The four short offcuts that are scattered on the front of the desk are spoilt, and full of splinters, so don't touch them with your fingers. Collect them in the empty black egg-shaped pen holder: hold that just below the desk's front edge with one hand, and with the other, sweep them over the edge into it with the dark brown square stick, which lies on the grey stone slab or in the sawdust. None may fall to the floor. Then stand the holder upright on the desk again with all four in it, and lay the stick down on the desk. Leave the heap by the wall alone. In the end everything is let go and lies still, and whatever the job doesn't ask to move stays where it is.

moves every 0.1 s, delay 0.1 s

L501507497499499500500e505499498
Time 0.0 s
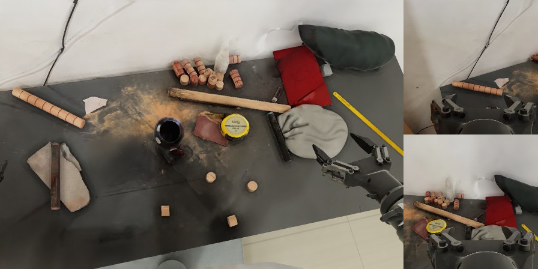C571 R583661298476559577595499530090e603590150 L413660285515559579598502480090e423615141

L505525488498495500500e517494491
L513546476496490499500e533487483
L525561463494487498500e545481479
L536561457494486498500e552476479
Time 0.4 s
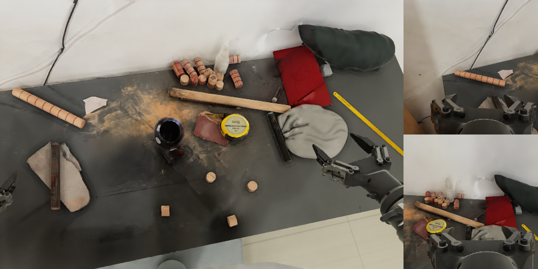C571 R583661298476559577595499530090e603590150 L415671280507562579599503490090e432611137

L544552455494486497500e554472482
L545538460496487497500e550472487
L539524470497489497500e540476492
L527514481498493498500e525485496
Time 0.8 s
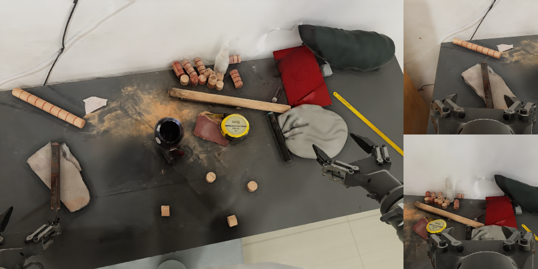C571 R583661298476559577595499530090e603590150 L429689264493566575600501509090e451602130

L513505492499497499500e511493498
L504502497
hold
hold
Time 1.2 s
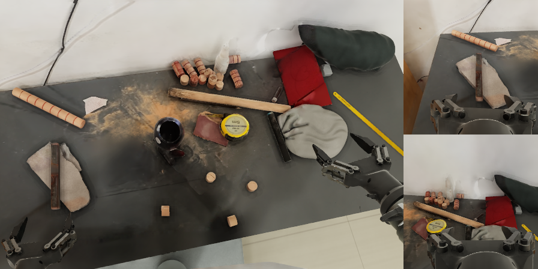C571 R583661298476559577595499530090e603590150 L434691261490567574599500513090e456599130

hold
R494501500500499500500 L499505503500500500460
R488502500501498501500 L498510508500500500460
R475504501502495501500 L497516516499500500460e471525508
R467506501502493501500 L497521522499501501474e461531512
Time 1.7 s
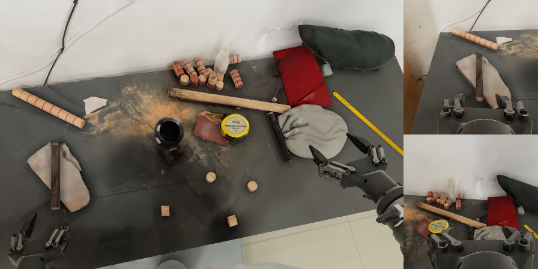C571 R580661298475559577595499532090e603591150 L433694262490568573599500514054e455602131

R461507501502492502500 L499520523500502501486
R461507501502493502500 L499518520500501500494
R461507501502493502500 L498512515e473517511
R460506501502492503500 L498508511e466510508
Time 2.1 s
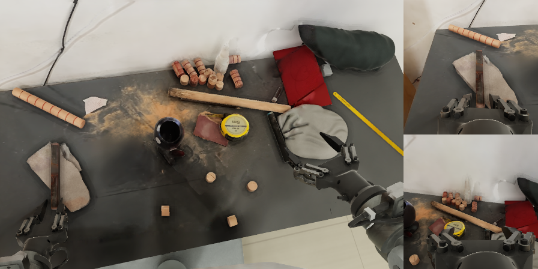C571 R566665298467556576592500540090e606594153 L432701270490568573599501513035e445613135

R460506501502492502500 L501504505
R462507501502492502500 L501501503
R461507501502492502500 L500500502501500500465e478498502
R463508501502493502500 L500500502501500500465e473497503
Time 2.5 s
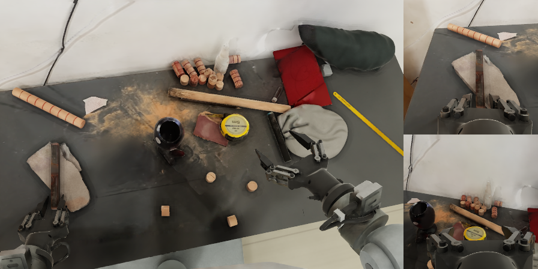C571 R551667298457553573587501550090e610599158 L432703272490568573599501513029e438615137

R462507501503493502500 L502500500500501500477
R462507501503493502500 L502500499500500499487
R462507501502492502500 L500494498500500500487
R463507501502492502500 L499488498500500500487e479491500
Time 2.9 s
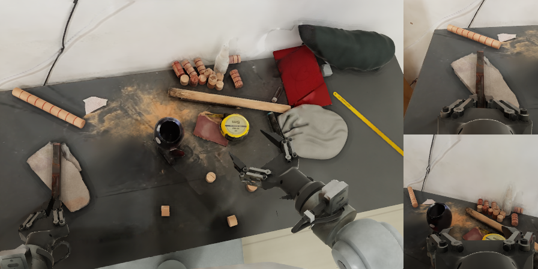C571 R536670299449549570581501558090e612606164 L433703272490568573599500513014e432614138

R463507501502493501500 L499477500e477487498
R463507501502493501500 L501470501
R465506502502493502500 L501475502
R471506502502494502500 L500484502
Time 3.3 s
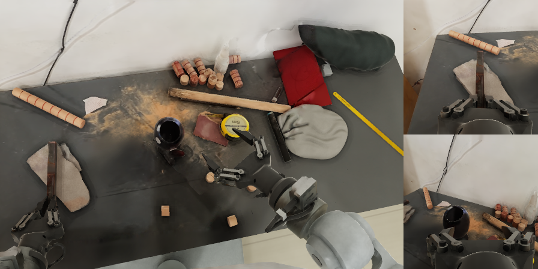C571 R522672299441546566575501566090e612614171 L432695271490568573599500513014e428609136

R478505501502496501500e485519502 L500491501
R482503500501497501500e482518497 L500495500e485496502
R485502501500498502500 L499498500e483497503
R487502502501498501500
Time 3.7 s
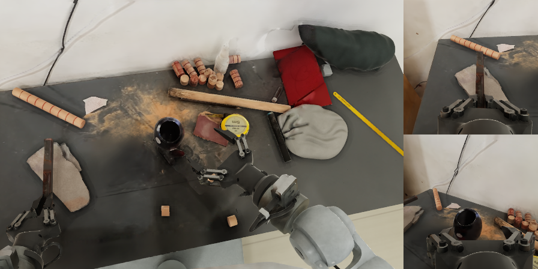C571 R513674299437544563571501570090e608621173 L432691272490568573599501513014e426608136

R489503501501498500500e484513496
R491502500e480513492
R496501502
R496501502500499501500
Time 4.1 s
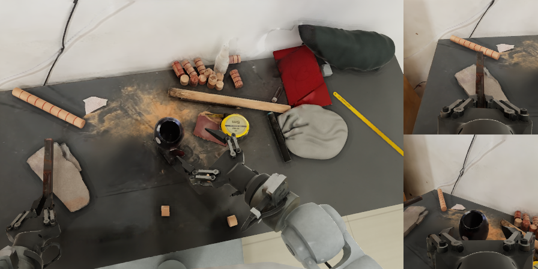C571 R509675299435544562569500572090e603625172 L432691272490568573599501513014e425607136

R495502501e485508495
R494501501e481509492
R495500503501500501500 Le492500502
R496500502 Le492500502
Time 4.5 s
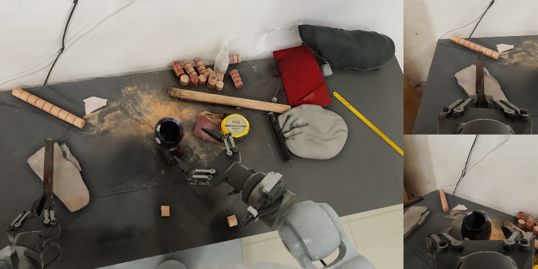C571 R507675299433543561568500574090e599628171 L432691272490568573599500513014e424607137

R499502500e490504496
Re490503495
hold
hold
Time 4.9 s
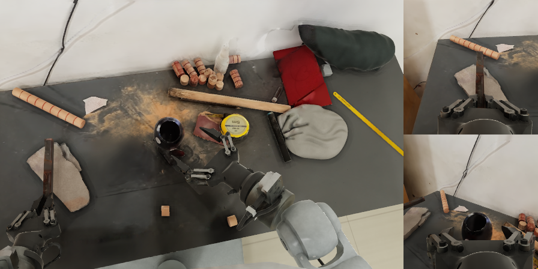C571 R506675299433542561567500574090e596629170 L432691272490568573599500513014e422607137

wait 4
L501498503501501500490e501501500
L501492509504503501490e502502500
L501484517508506503490e504502500
L502478523511509504490e506503499
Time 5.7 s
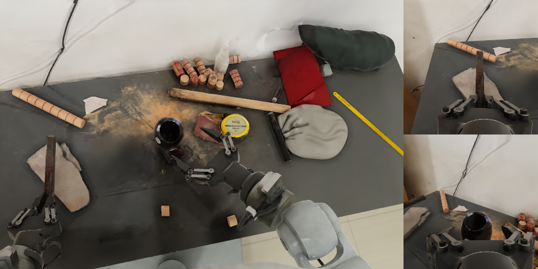C571 R506676299433542561567500574090e596629170 L433689274492565576600501509014e422607137

L506473526514512505490e507503499
L510469525515516507490e508504499
L516470520515520509490e510504499
L520473513514523511490e510504499
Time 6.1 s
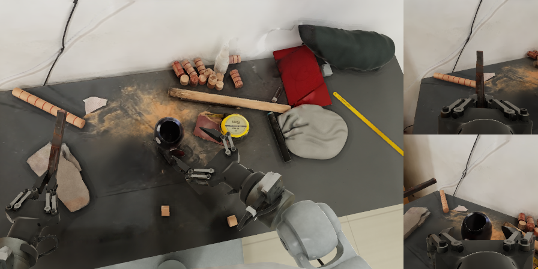C571 R506676299433542561567500574090e596629170 L438677284506548588599509488014e425608136

L524482503511526513490e511504499
L526492493508528516490e511505499
L525503483505529518490e511505500
L522515473501529518490e511504500
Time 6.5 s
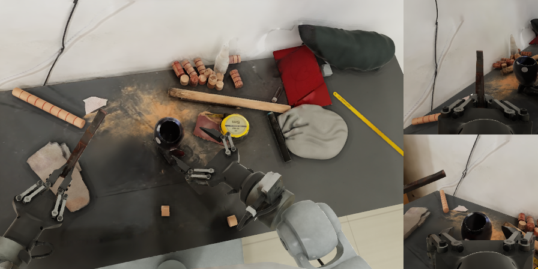C571 R506676299433542561567500574090e596629170 L451671283534538586583531453014e429609136

L514525465497528519490e511504500
L506532459494526519490e510504500
L498534458493523519490e509504500
L491533459492520517490e508503500
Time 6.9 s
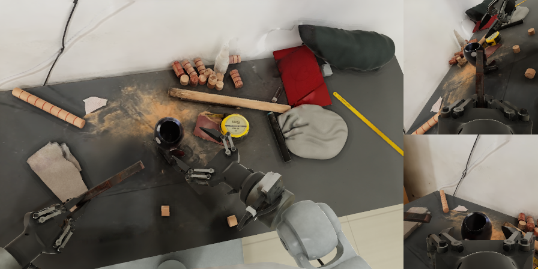C571 R506676299433542561567500574090e596629170 L457681267553554565546546424014e433610136

L487528464492516514490e507504501
L487522473494511510490e505503501
L491513485497506506490e504502500
L495506495499502503490e502501500
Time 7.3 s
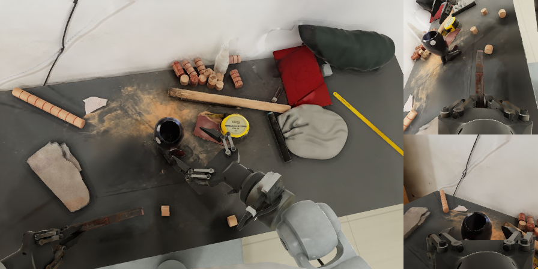C571 R506676299433542561567500574090e596629170 L454691254555569547520544413014e435611136

L497501500
L498500501
L498501501
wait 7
R496504503 L503500505500503500490
R493508506 L506501510500506500490
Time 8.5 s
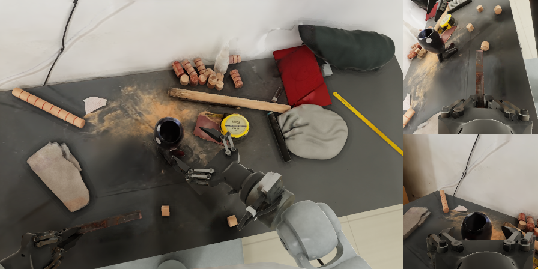C571 R506676300433542561567500574090e595630170 L453692253554570546518544412014e433612137

R486515512e476520506 L513503519500511499490e456519523
R482521517e468526509 L517506524500515499490e448526533
R479523519 L513514518500513500490
R479522519 L509520511500507500490
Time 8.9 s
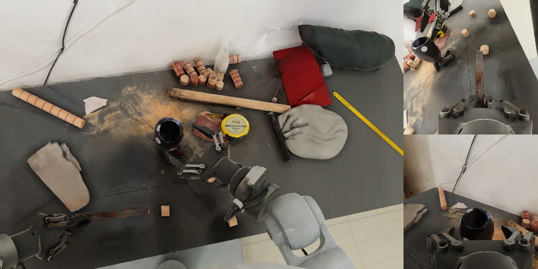C571 R501683304433543561567500574090e588636173 L457694261561570538505544410014e421619145

R482518516 L511520503499503500490
R489509510e481511506 L509510501
R496501504e486505500 L505502500
R499498502
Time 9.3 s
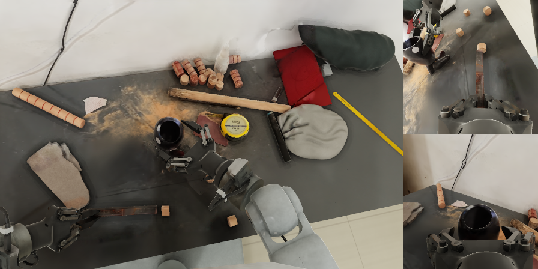C571 R496689309433543561567500574090e582642178 L460700263562570535500544410014e420624150

hold
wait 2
R499500501500498500500 L505500500
R498501501500496500500 L509500501
R497504503500492500500 L517500501
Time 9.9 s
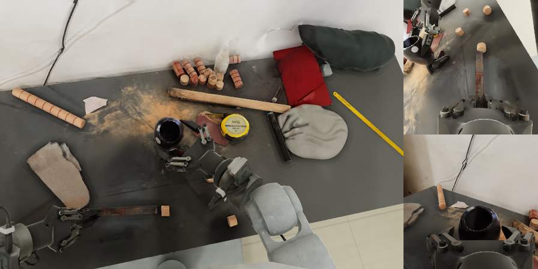C571 R495689309432542560566501575090e581643178 L461700262562571534501543410014e420625150

R496506504500489500500e502510520 L523500502
R498505506501490499500e498510519 L527499502
R499503507501493499500 L527499503
R498502504500496500500 L527499503
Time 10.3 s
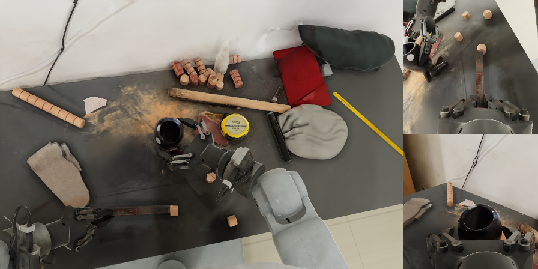C571 R493691309425542550556500583090e582645184 L469701263562571534500543410014e424627150

R500501502 L527499503
R500500500500499500460e490503498 L527498502501501499490e501504503
R500500499500499500460e489503497 L527498502e498503504
R500498501500500501460 L527500501
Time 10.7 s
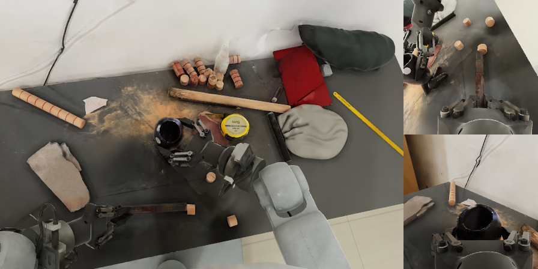C571 R493691310423543548553500585078e581647186 L479701264562570535501544410014e427629151

R500496499500500500460 L527499502
R501486498500500500460 L525496502
R501475498500500500460 L522494502e495504505
R503464499 L512485501e487499504
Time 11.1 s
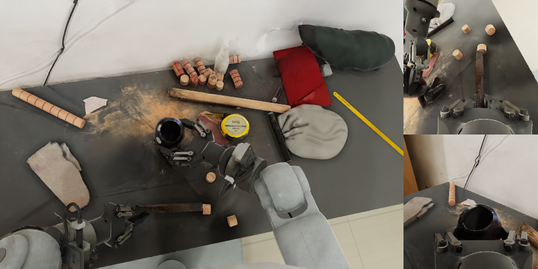C571 R494689309424544548554501584076e581646185 L489701265562570535501544410014e429630152

R505460498 L503478499
R505470498 L499482500
R503482498 L499491499
R502491498 L499497498
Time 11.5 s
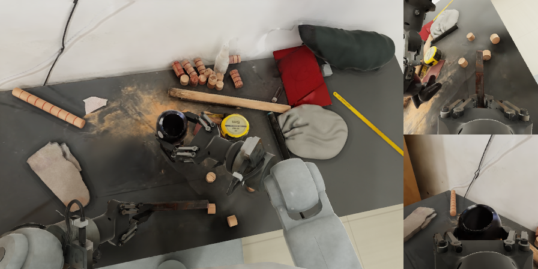C571 R495678309424543549554501584076e582645184 L491695265563570535500545410014e426630152

R501491499 L499498498e491498501
R501490499 L499498498e490498502
R502490499 L500497498
R502491499 L501497499
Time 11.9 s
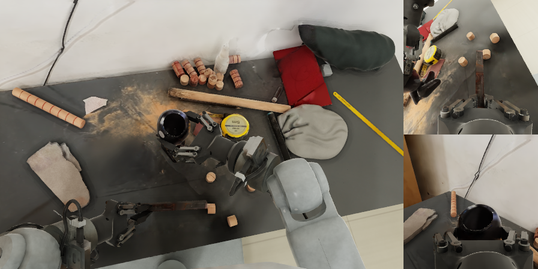C571 R496676308424543548554501584076e583645183 L490694265562570535500544410014e424630153

R501494500 L500499498
R500496500 L500500498
R500497500
R500497500
R499496500
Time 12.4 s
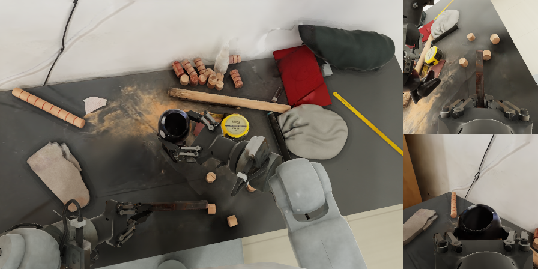C571 R496675308424543548554501584076e583644183 L490694265562570535500544410014e424629153

R499497501
R500498501
hold
hold
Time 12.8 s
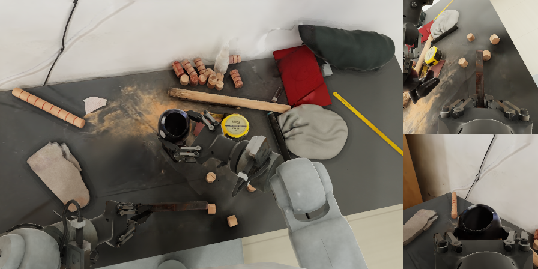C571 R496674308424543548554501584076e583644183 L490693265562570535500544410014e424629152

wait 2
R504499496
R509498492499501499490
R519497485498502499490
R526495480497503499490
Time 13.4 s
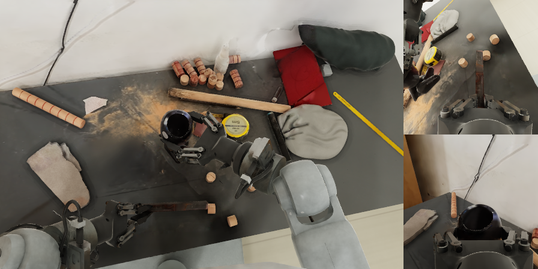C571 R498673306424543549555501584076e584643180 L490693265562570535500544410014e424629152

R531497477497503498490
R531496476497503497490
R531496476496503497490
R531496476496503498490e515468472
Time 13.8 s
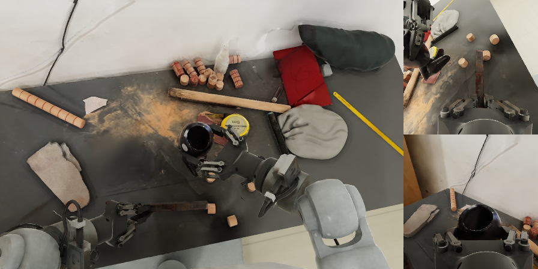C571 R510670298427546551558502581076e587634170 L490693265562570535500544410014e424629152

R531497476497504498490e515465472
R532498475497504497490
R531497474496503497490
R531496476496503498490
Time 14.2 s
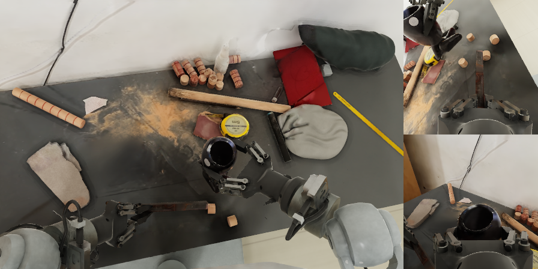C571 R521668289431550552562504578076e590621159 L490693265562570535500544410014e424629152

R528500475496504498490
R526505472496504498490
R521510468495504498490e498456475
R519514467495505498490e499453478
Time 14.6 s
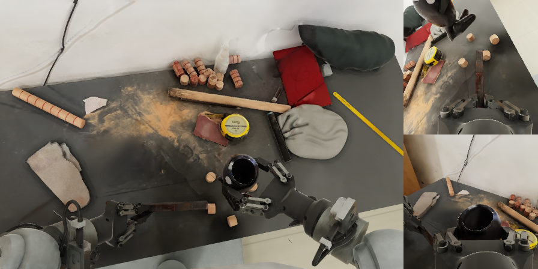C571 R532668280435553554566505575076e589608149 L490693265562570535500544410014e424629152

R517516465495504498490
R517517465494504498490
R519518465494505497490e497455487
R519517465495506497490e502452490
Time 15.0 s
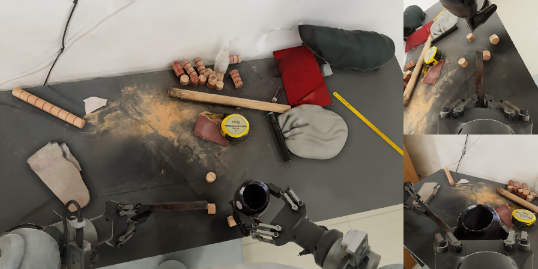C571 R538672268439558555570507571076e586592141 L490693265562570535500544410014e424629152

R516518462494504498490
R514518462494504499490
R510519464496504499490e503465499
R506520464497503499490e510467502
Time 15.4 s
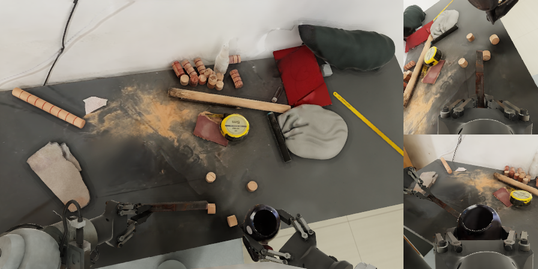C571 R544678256444562556575508566076e585577138 L490693265562570535500544410014e424629152

R497522460496500500490
R495523462497500500490
R495524468e508491504
R495526471e515496506
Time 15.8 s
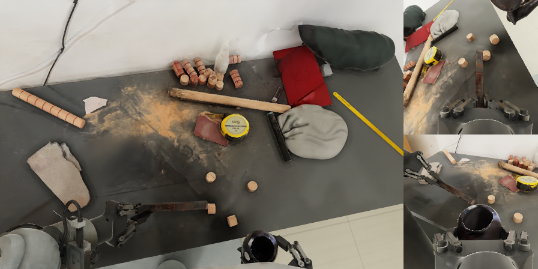C571 R543685243446563556576508565076e586570138 L490693265562570535500544410014e424630153

R493531478 L502499502496500500490
R493536487 L504499505493499500490
R495538496 L509496513489497500490
R494538498e513533508 L513496514484497501490
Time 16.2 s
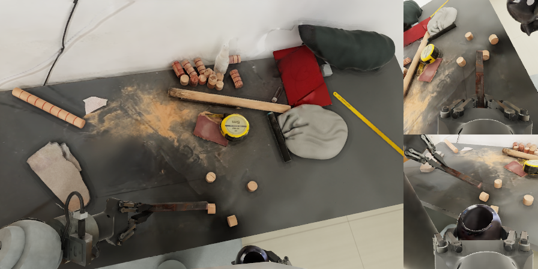C571 R541697237446564555576509565076e589574140 L491694265561573529501536407014e424634158

R494539498e514532510 L514494518483497501490e495537558
R492538497 L514495519482497501490e487532564
R494539497 L510501515484498501490
R495538498 L510505515487498501490
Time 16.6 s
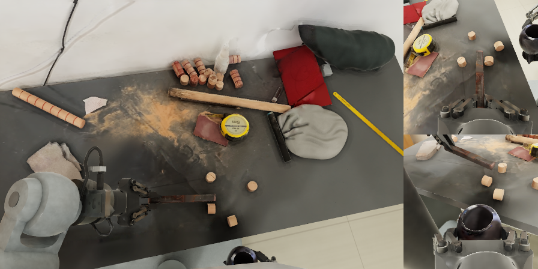C571 R539712236445563555576509565076e591587142 L495693270559580512505511401014e424646177

R494538499 L507514506492498500490e487506528
R493538499 L505520501497499500490e480498513
R489531502 L500520484
R485524505 L503510477
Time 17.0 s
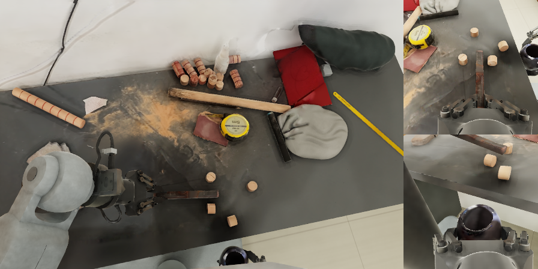C571 R536726236445563555575509565076e589599145 L498698271559581505507501400014e420649186

R489513504 L502504481
R489507504 L502501484e487492492
R489505504 L501500485e485490492
R486504505 L502500481
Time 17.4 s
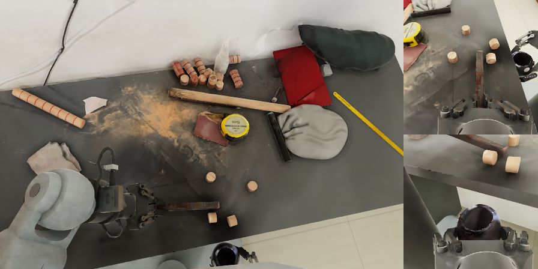C571 R531730238445563555576509565076e586605146 L498700264558581505507501400014e418646181

R489504504 L502499486
R492503503 L501500490
R494503501 L501501493
R495503500 L501500493
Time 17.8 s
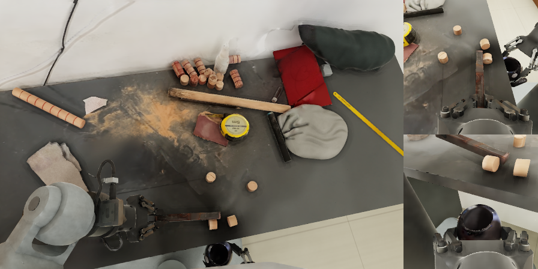C571 R528731241445563555576509565076e584608147 L499700259559581505507501400014e415643177

R495503500 L501500493
R496503500 L500500494
R496503500 L500501494
R495503500 L501500494
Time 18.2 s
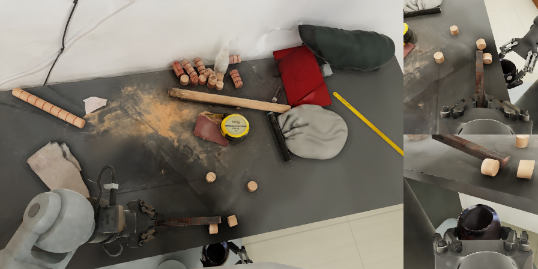C571 R526732242445563555576509565076e583609147 L499700256559581505507501400014e415642174

R496503499 L501500496
R498502498
R500502497
R501502497
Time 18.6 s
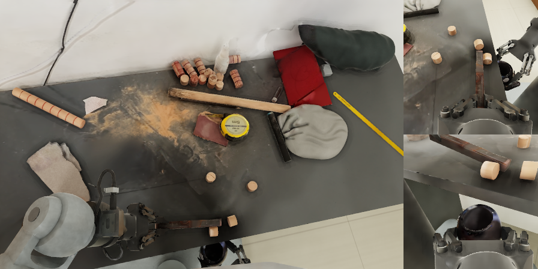C571 R525732242445563555576509565076e582610147 L499700255559581505507501400014e415641173

R501502497
R500502497
R500501498
hold
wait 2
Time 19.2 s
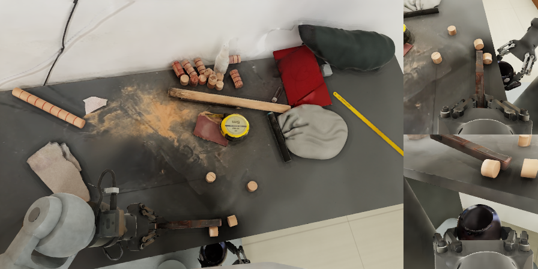C571 R525732242445563555576509565076e582610147 L499700255559581505507501400014e415641173

hold
L500500496
L500500493
L501500486
L502500482
L502496480
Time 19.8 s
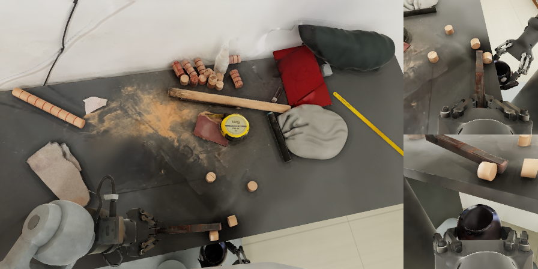C571 R525732242445563555576509565076e582610147 L499700251558581505507501400014e414639170

L502493482
L503485492
L504478500500501500490e505504502
R504500501 L510481514500504500490e510518520
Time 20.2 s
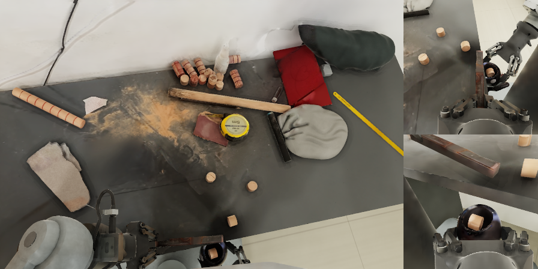C571 R525732242445564555576509565076e583610147 L500696245558581504507500400014e414636167

R508500502 L516488526501505499490
R512500502 L518496534501505499490
R513500502 L518499533500506500490
R511501501 L519500535501506500490
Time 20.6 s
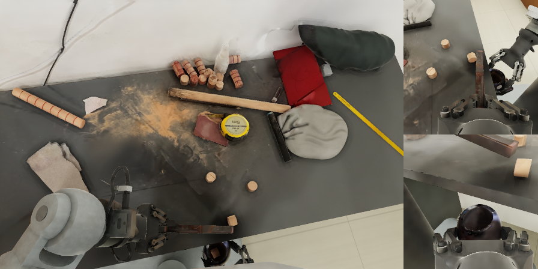C571 R527732242445563555576509565076e584609147 L506692254559581500499500400014e418645179

R510501501 L519500535501506500490e505518554
R509501501 L517504530500505500490e501512550
R509500502 L514507527500505500490
R508500501 L509515514500503500490
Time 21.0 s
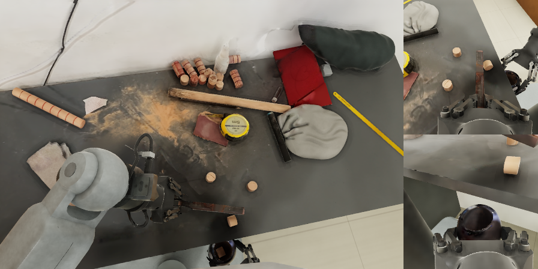C571 R531732243446564555576509565076e585609148 L513693267558581496492501400014e420651198

R507500501 L505519505
R504500500 L502514498e490497506
R503500500 L502507492e486496504
R502500500 L498505491
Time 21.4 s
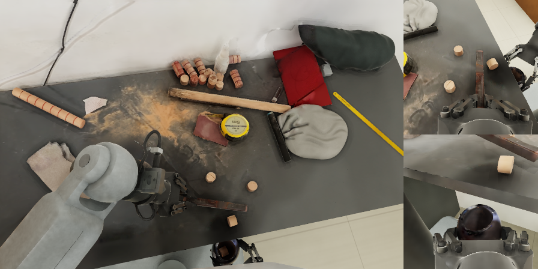C571 R533732243446564555576509565076e586609148 L515699268558581495490501400014e421652201

R503500501 L500503489
R502500500 L500502490
R502500500 L500501493
L500500494e493497500
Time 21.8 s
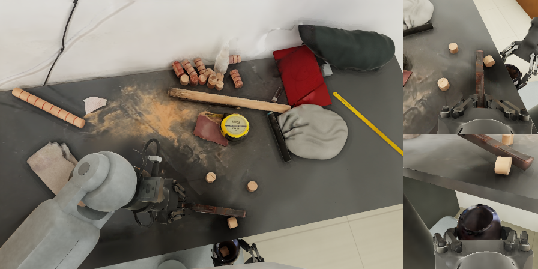C571 R533732243446564555576509565076e587609148 L514700265558581495490501400014e418651199

L500500494e492497501
L499499494
L500499495
L500499495
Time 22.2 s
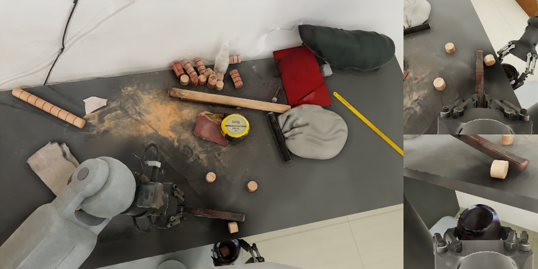C571 R534732243445564555576509565076e587609148 L514700263558581495490501400014e415650199

L500500497
hold
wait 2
R503500501 L500500497
R505500501 L500500493
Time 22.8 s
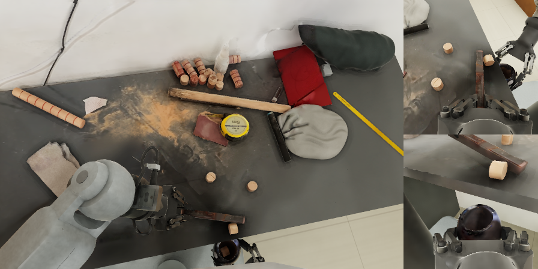C571 R534732243445563555576509565076e587609148 L514700261558581495490501400014e415649197

R506501501 L499499486
R505501500 L499499481
R502500500 L499496481
L499492483
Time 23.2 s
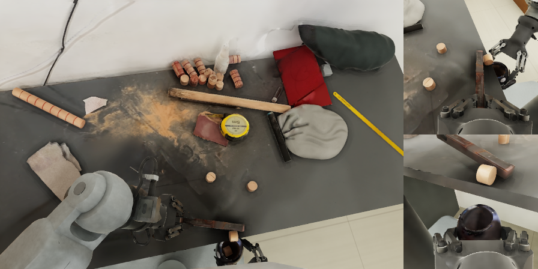C571 R536732243445564555576509565076e588609149 L513700256558581495490501400014e413648194

L498484493
L498478501
R495500500 L495482518501499500490
R491500499 L491490530501497500490e506506514
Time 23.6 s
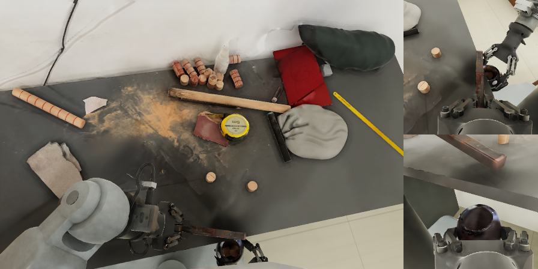C571 R536733243445564555576509565076e588609149 L513694253558581494490500401014e412647193

R487499498 L489496537501495500490e507507516
R485499499 L490498537500495500490
R487499499 L489500538500496500490
R488499499 L489500539500495500490
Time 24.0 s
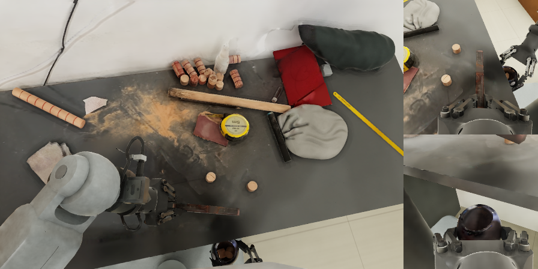C571 R532733242445564554575509565076e586609148 L508692266558581497495500400014e413649199

R489499500 L488500538500495500490
R489499500 L488499537500495500490
R491499500 L488499538501496500490e495500525
R492499501 L489499538501496500490e494498527
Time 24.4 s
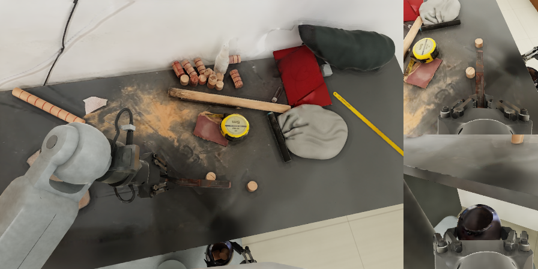C571 R529733241445564554575509565076e584609147 L504692280559581501502500400014e414650207

R493499501 L488506533500496501490
R493499501 L492511525500497500490
R495499501 L497517511
R496499502 L500520499e497499495
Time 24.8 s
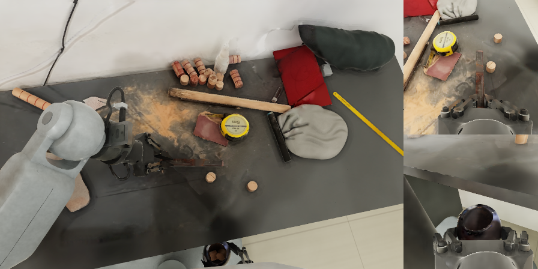C571 R527733241445564554575509565076e584609147 L500695291558581504506501400014e413650213

R498499502 L502515482e493497485
R498499502 L501508471
R498499502 L504501465
R498499502 L504499465
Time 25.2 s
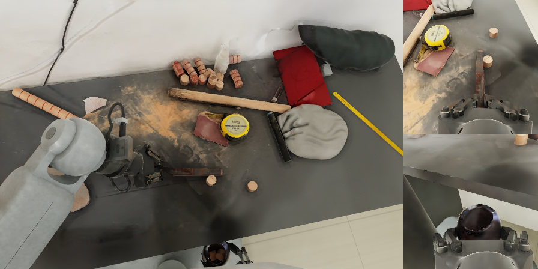C571 R526733241445564554576509565076e583609147 L501700285558581504507501400014e411649207

R498499501 L504499465
L504499465
L504499466
L504499470e505495469
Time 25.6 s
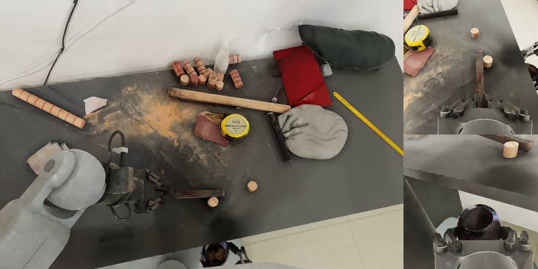C571 R526733241445564555576509565076e583609147 L502700271558581505507501400014e409646195

L502499479e509497475
L503498484
L502499487
L502499487
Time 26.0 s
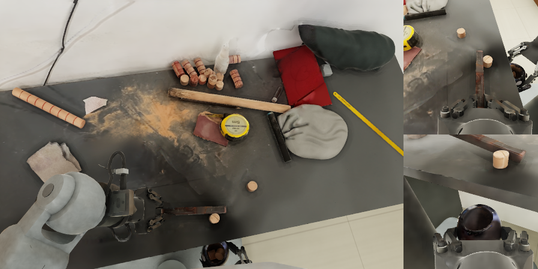C571 R526732241445564555576509565076e583609147 L503700262558581504506500400014e410644186

L501499489e508498484
L501499491e511499485
L502499495
L501499497
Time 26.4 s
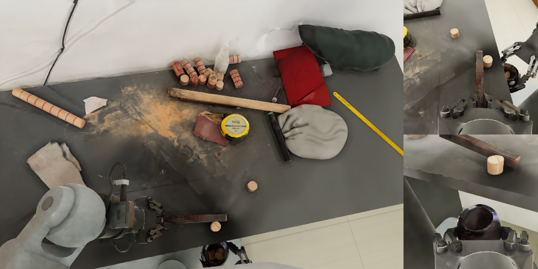C571 R526732241445564555576509565076e583609147 L503700258558581504506500400014e412643181

L501499496
L501499495
L501500495e509499489
L500500496e511500489
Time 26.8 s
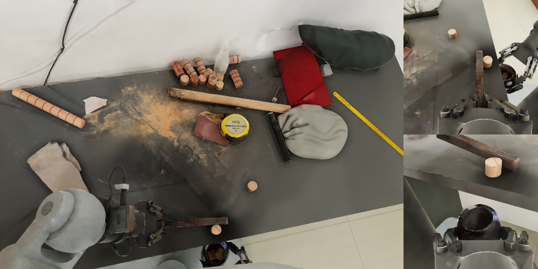C571 R526732241445564555576509565076e583609147 L503700256558581504506501400014e412642179

L501499498
hold
hold
hold
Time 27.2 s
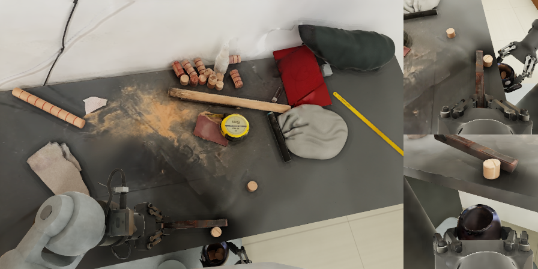C571 R526732241445564555576509565076e583609147 L503700255558581504506501400014e414642176

hold
L501499497
L501499494
L502500487
L501501482
L501497479e506490477
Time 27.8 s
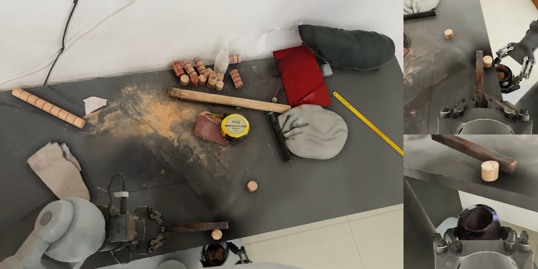C571 R526732241445564555576509565076e583609147 L503700252559581505507501400014e415641173

L501493481e508490478
L504484491
L504478500
R506500501 L509481515500501500490
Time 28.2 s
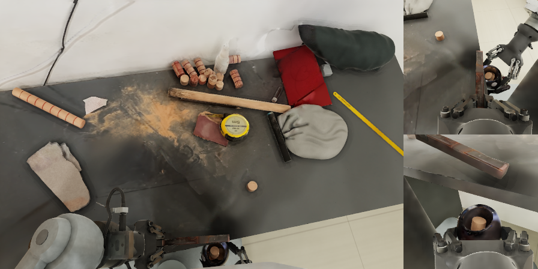C571 R526732241445564555576509565076e583609147 L504696246558581504506500400014e417639168

R511500503 L514489525501503500490
R519500504 L517496533501503500490e519526537
R523501504 L517500533500503500490e519524540
R523502503 L517500534500503500490
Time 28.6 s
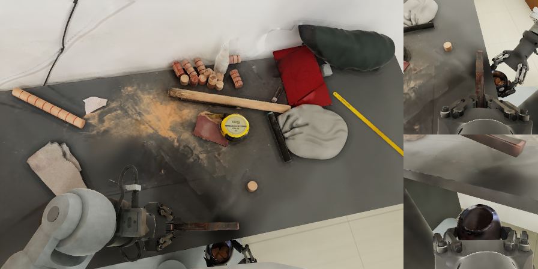C571 R530732243445563555576510564076e585609148 L509692255558581502503500400014e421646180

R521502502 L516501534501504500490
R518501502 L517501534501504500490
R517501501 L517502533500503500490e504510550
R515501501 L517501534500503500490e500507552
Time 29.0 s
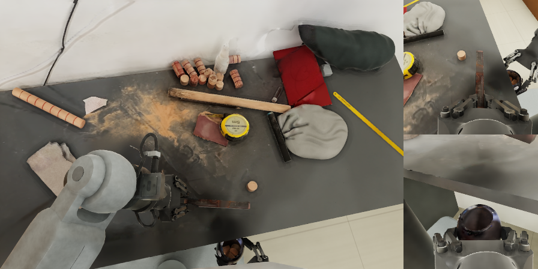C571 R537732244445563555576509564076e588609149 L517692268559581499498501400014e428653197

R515502501 L515502534500504501490
R513502501 L517502533500504501490
R512502501 L518501533500503500490
R510501501 L515504530500503500490e498496546
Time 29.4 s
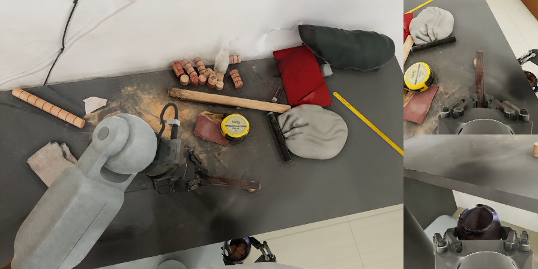C571 R541732245445563555576510565076e590608150 L523692282559581497493501400014e430655215

R510501501 L514506528500503500490e492493546
R509501501 L505517518
R509501501 L502523507
R507500501 L500520489e490498497
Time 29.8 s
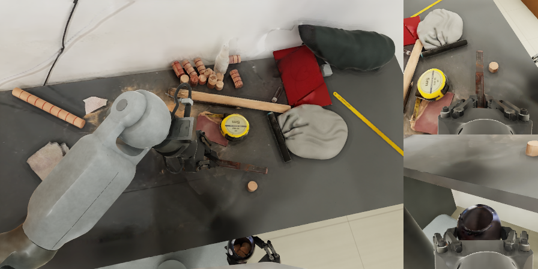C571 R544732245445563555576510565076e592608150 L528695291559581496490502401014e430654227

R506500501 L499514477e484498491
R504501500 L496508469
R503501500 L498502465
R503501500 L497500466
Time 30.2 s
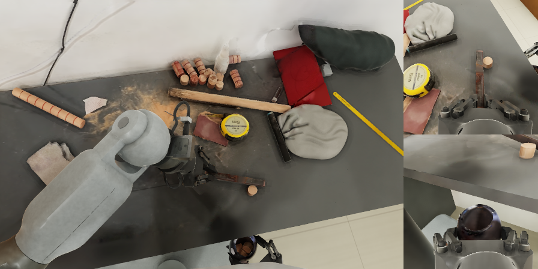C571 R545732245445563555576509565076e592608150 L528700282559581495490501400014e426654222

R503501500 L497500471
R503501500 L498500479
R502500500 L499500483
L498500485
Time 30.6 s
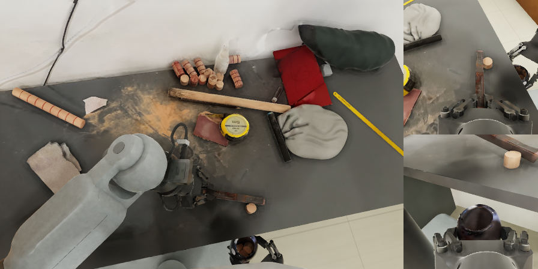C571 R545733245445564555576509565076e592608151 L527700272559581495490501401014e422653214

L498501486
L498501489
L499501490
L499501493e505501491
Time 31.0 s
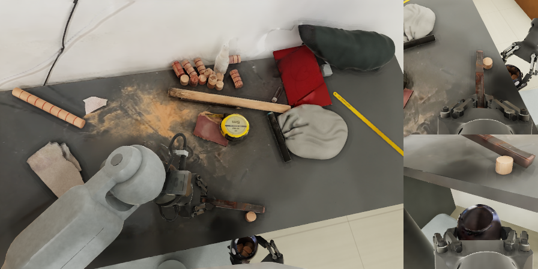C571 R545732245445564555576509565076e592608151 L526700268559581495490501401014e421653210

L499501494e506502491
L500500494
L500500494
L499500494
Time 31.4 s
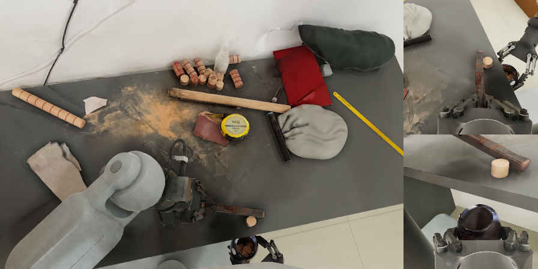C571 R545732245445564555576509565076e592608151 L526700265559581495490501401014e421653207

L498501496
L499501498
Le504501497
Le504501498
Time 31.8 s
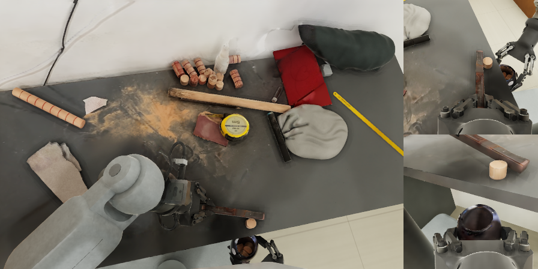C571 R545732245445564555576509565076e592608151 L526700264559581495490501401014e421653206

hold
hold
hold
L499500497
L499500493
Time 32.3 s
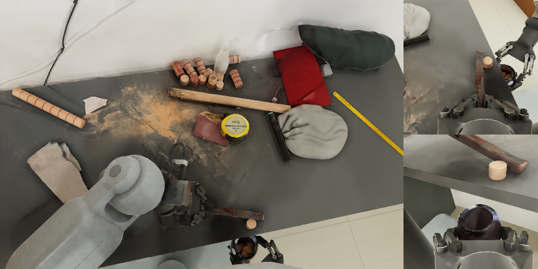C571 R545732245445564555576509565076e592608151 L526700264559581495490501401014e422653205

L498501486
L498501481
L498498479e502498479
L498495481e505498479
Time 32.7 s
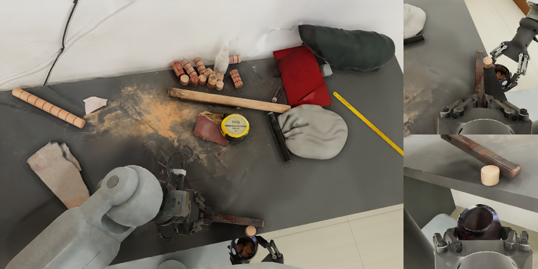C571 R545732245445564555576509565076e592608151 L525700258558581495490501401014e420652201

L500494489
L501487495
L500480497
L500482499e507502499
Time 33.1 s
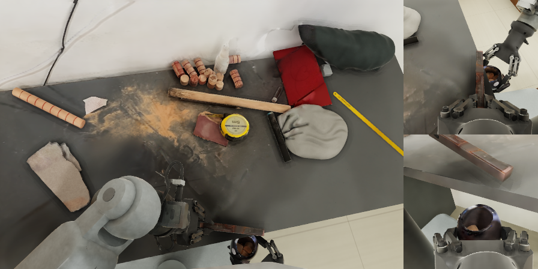C571 R545732245445564555576509565076e592608151 L525696254558581494490500400014e421651196

L500489501e508502498
L501495500
hold
hold
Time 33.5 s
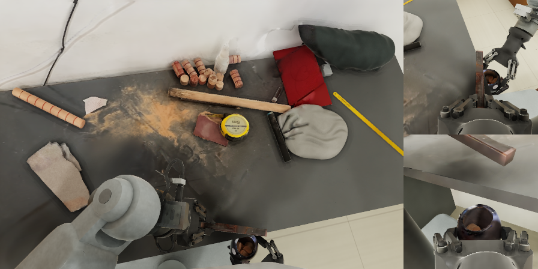C571 R545732245445564555576509565076e593608151 L525692254559581495490501401014e422652196

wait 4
R505499497 L496503504499500498490
R510497493 L492506507499500496490
R519494487 L486511512500500495490
R525491482 L484513513499500494490
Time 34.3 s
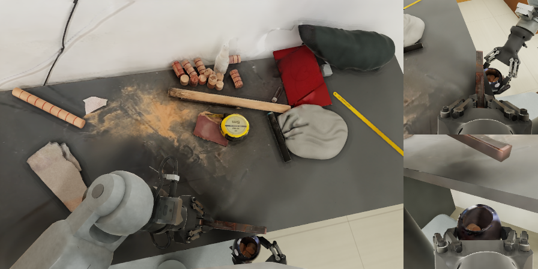C571 R548731244445563555576509565076e594606150 L524693256562578494489501401014e421651194

R523484484 L483514514499499494490
R517476489 L484513513499499494490
R509468496 L486512510499500495490
R507465499 L488512510499500496490e485495506
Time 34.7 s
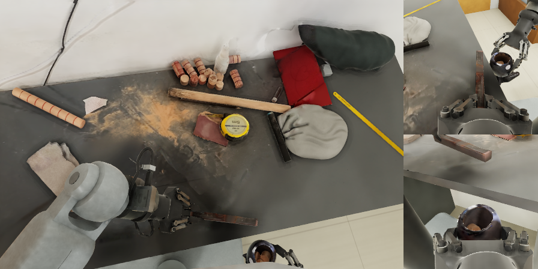C571 R555723240446563555576509564076e597597148 L519697261570571493489501401014e418650192

R507464500 L490512507499499497490e484495507
R507463499 L491512507500500498490
R507464499 L494510504
R506464499 L494510505500500499490
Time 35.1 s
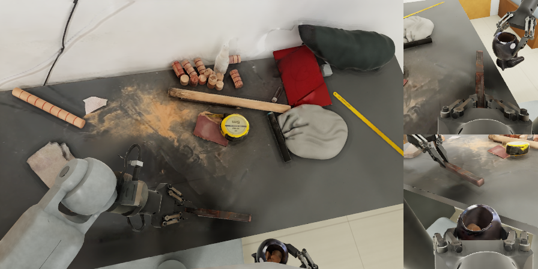C571 R558709240445563555576509564076e599584146 L516701263573568492489500401014e415648193

R506464499 L496509504
R506464499 L497510503e493498505
R507465500 L499508502e492498505
R507467501 L499508500
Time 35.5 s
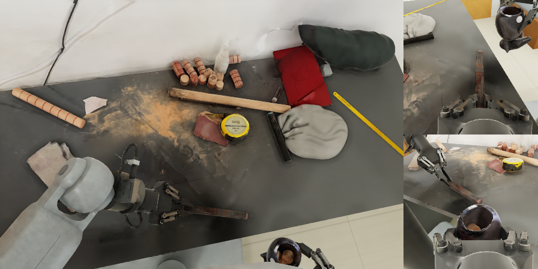C571 R560694241445563555576509565076e600571145 L515704264574567493490500401014e414648194

R505476511502499500490 L500506500
R503485521504500501490 L499506501
R502492531506500502490 L499503501
R501496536508500503490
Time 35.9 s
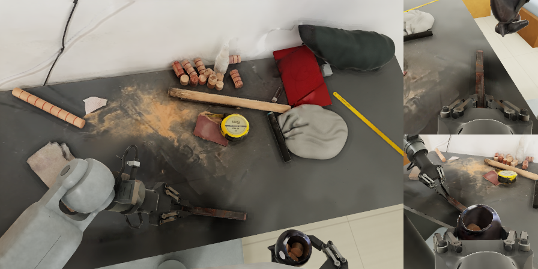C571 R562685246445560557576508565076e602566146 L514706264574567492489500401014e413648195

R502499538508499503490
R501500538508500503490
R500499539508500503490
R501498539508500503490
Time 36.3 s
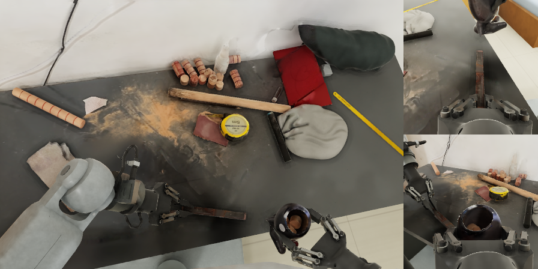C571 R562684261442551563575504566076e606577150 L514706264574567492489500401014e413648195

R501500537507500502490
R500503531505500502490
R500504523504500502490
R500507517 Le495498503
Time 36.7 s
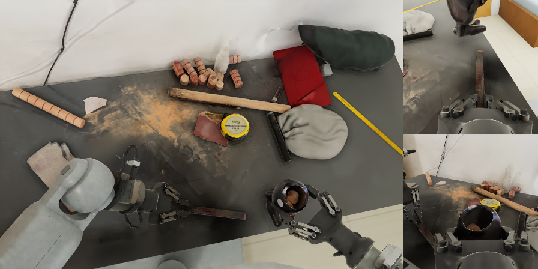C571 R562684274440544567575501566076e609588154 L514706264574567492489500401014e413648195

R499509513 Le495498503
R499509511
R500508509
R500507507
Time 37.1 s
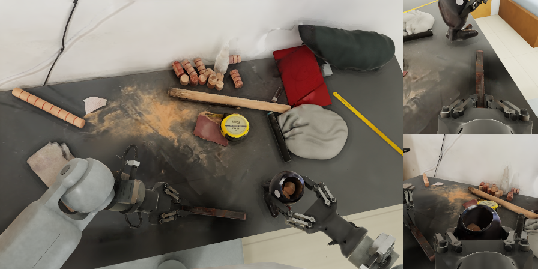C571 R561686279440542568575501566076e611593157 L514706264574567492489501401014e412648196

R501505504
R501505503
R501506502
R501507502
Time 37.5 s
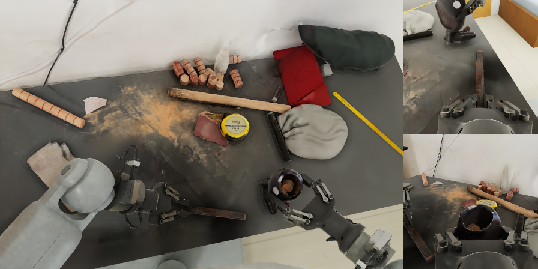C571 R561688280440542568575501566076e611596158 L514706264574567492489500401014e412648196

R501508502
R501506502
R501503501
R501502501
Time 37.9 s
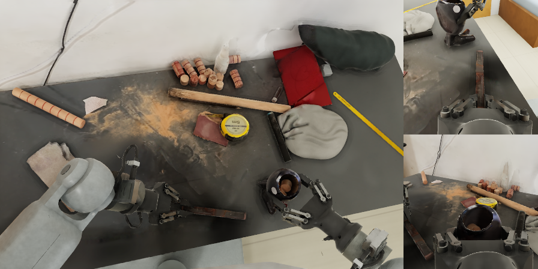C571 R561690280440543567575501566076e611597159 L514706264574567492489500401014e412648196

R502502501
R502501501
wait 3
R500501500500500500514 L500501500500500500527
R500501500500500500514 L500501500500500500527
R500500500500500500513 L501500500500500500526
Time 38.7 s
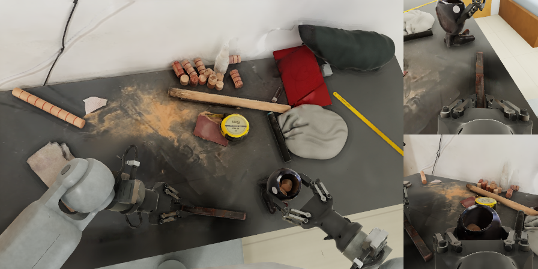C571 R561690281440542568575500566080e611597159 L514707264574567492489500401025e412648196

R501502498500500500505 L501500500500500500509
R503494496 L500492500500500500515
R505487493 L500483500500500500513
R508475490 L501471501501500500522
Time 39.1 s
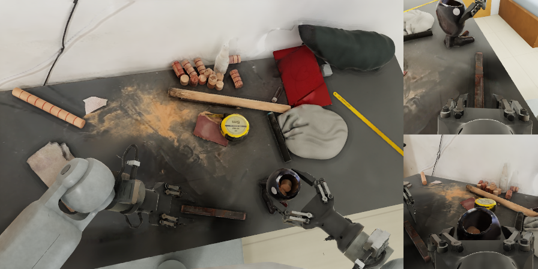C571 R562689280440542568575500566088e611596158 L514705264573567492489500401049e411647196

R510469488 L500465502501500500515
R511467487 L500465502501500499512
R510468486 L500469502501500499505
R507479490 L500482501e491497507
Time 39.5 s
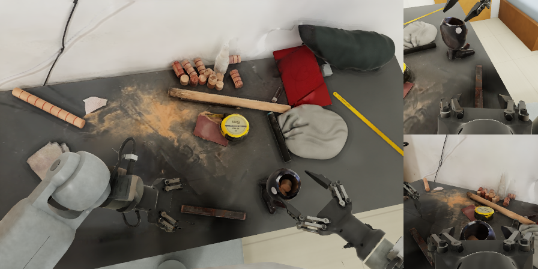C571 R566677276440542568575500566088e611585155 L515693264574567492490500401068e410647197

R504490494 L500492501e491496507
R502494497
R502494497 L500498499
R502495498
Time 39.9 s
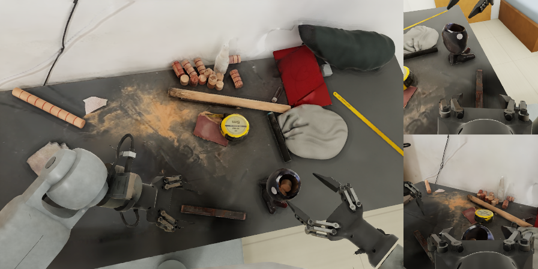C571 R567672274440542568575500566088e610580153 L514689264574567493490501401069e407646199

R501497498
R500498499
hold
hold
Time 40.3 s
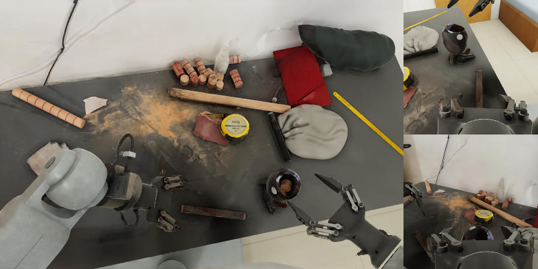C571 R567671274440542568575500566088e610578152 L514689264574567493490501401069e407646199

hold
hold
hold
hold
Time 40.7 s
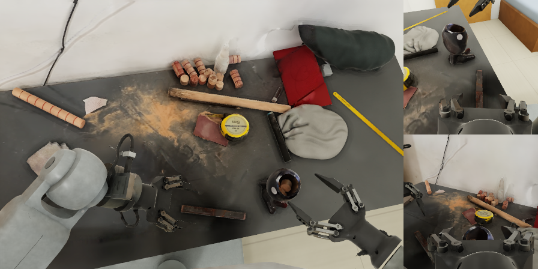C571 R567671274440542568575500566088e609578152 L514689264574567493490501401069e407646199

hold
hold
hold
hold
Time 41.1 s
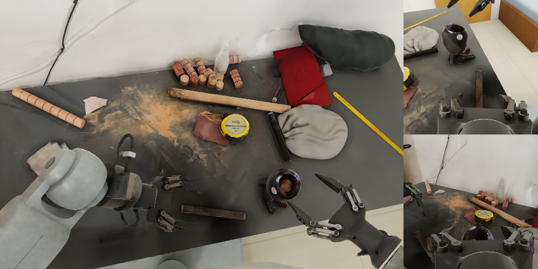C571 R567671274440542568575500566088e609578152 L514689264574567493490501401069e407646199

hold
hold
hold
hold
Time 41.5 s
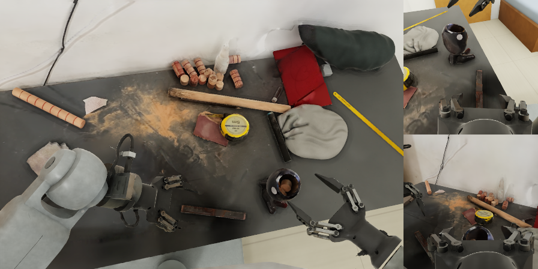C571 R567671274440542568575500566088e609578152 L514689264574567493490501401069e407646199

done
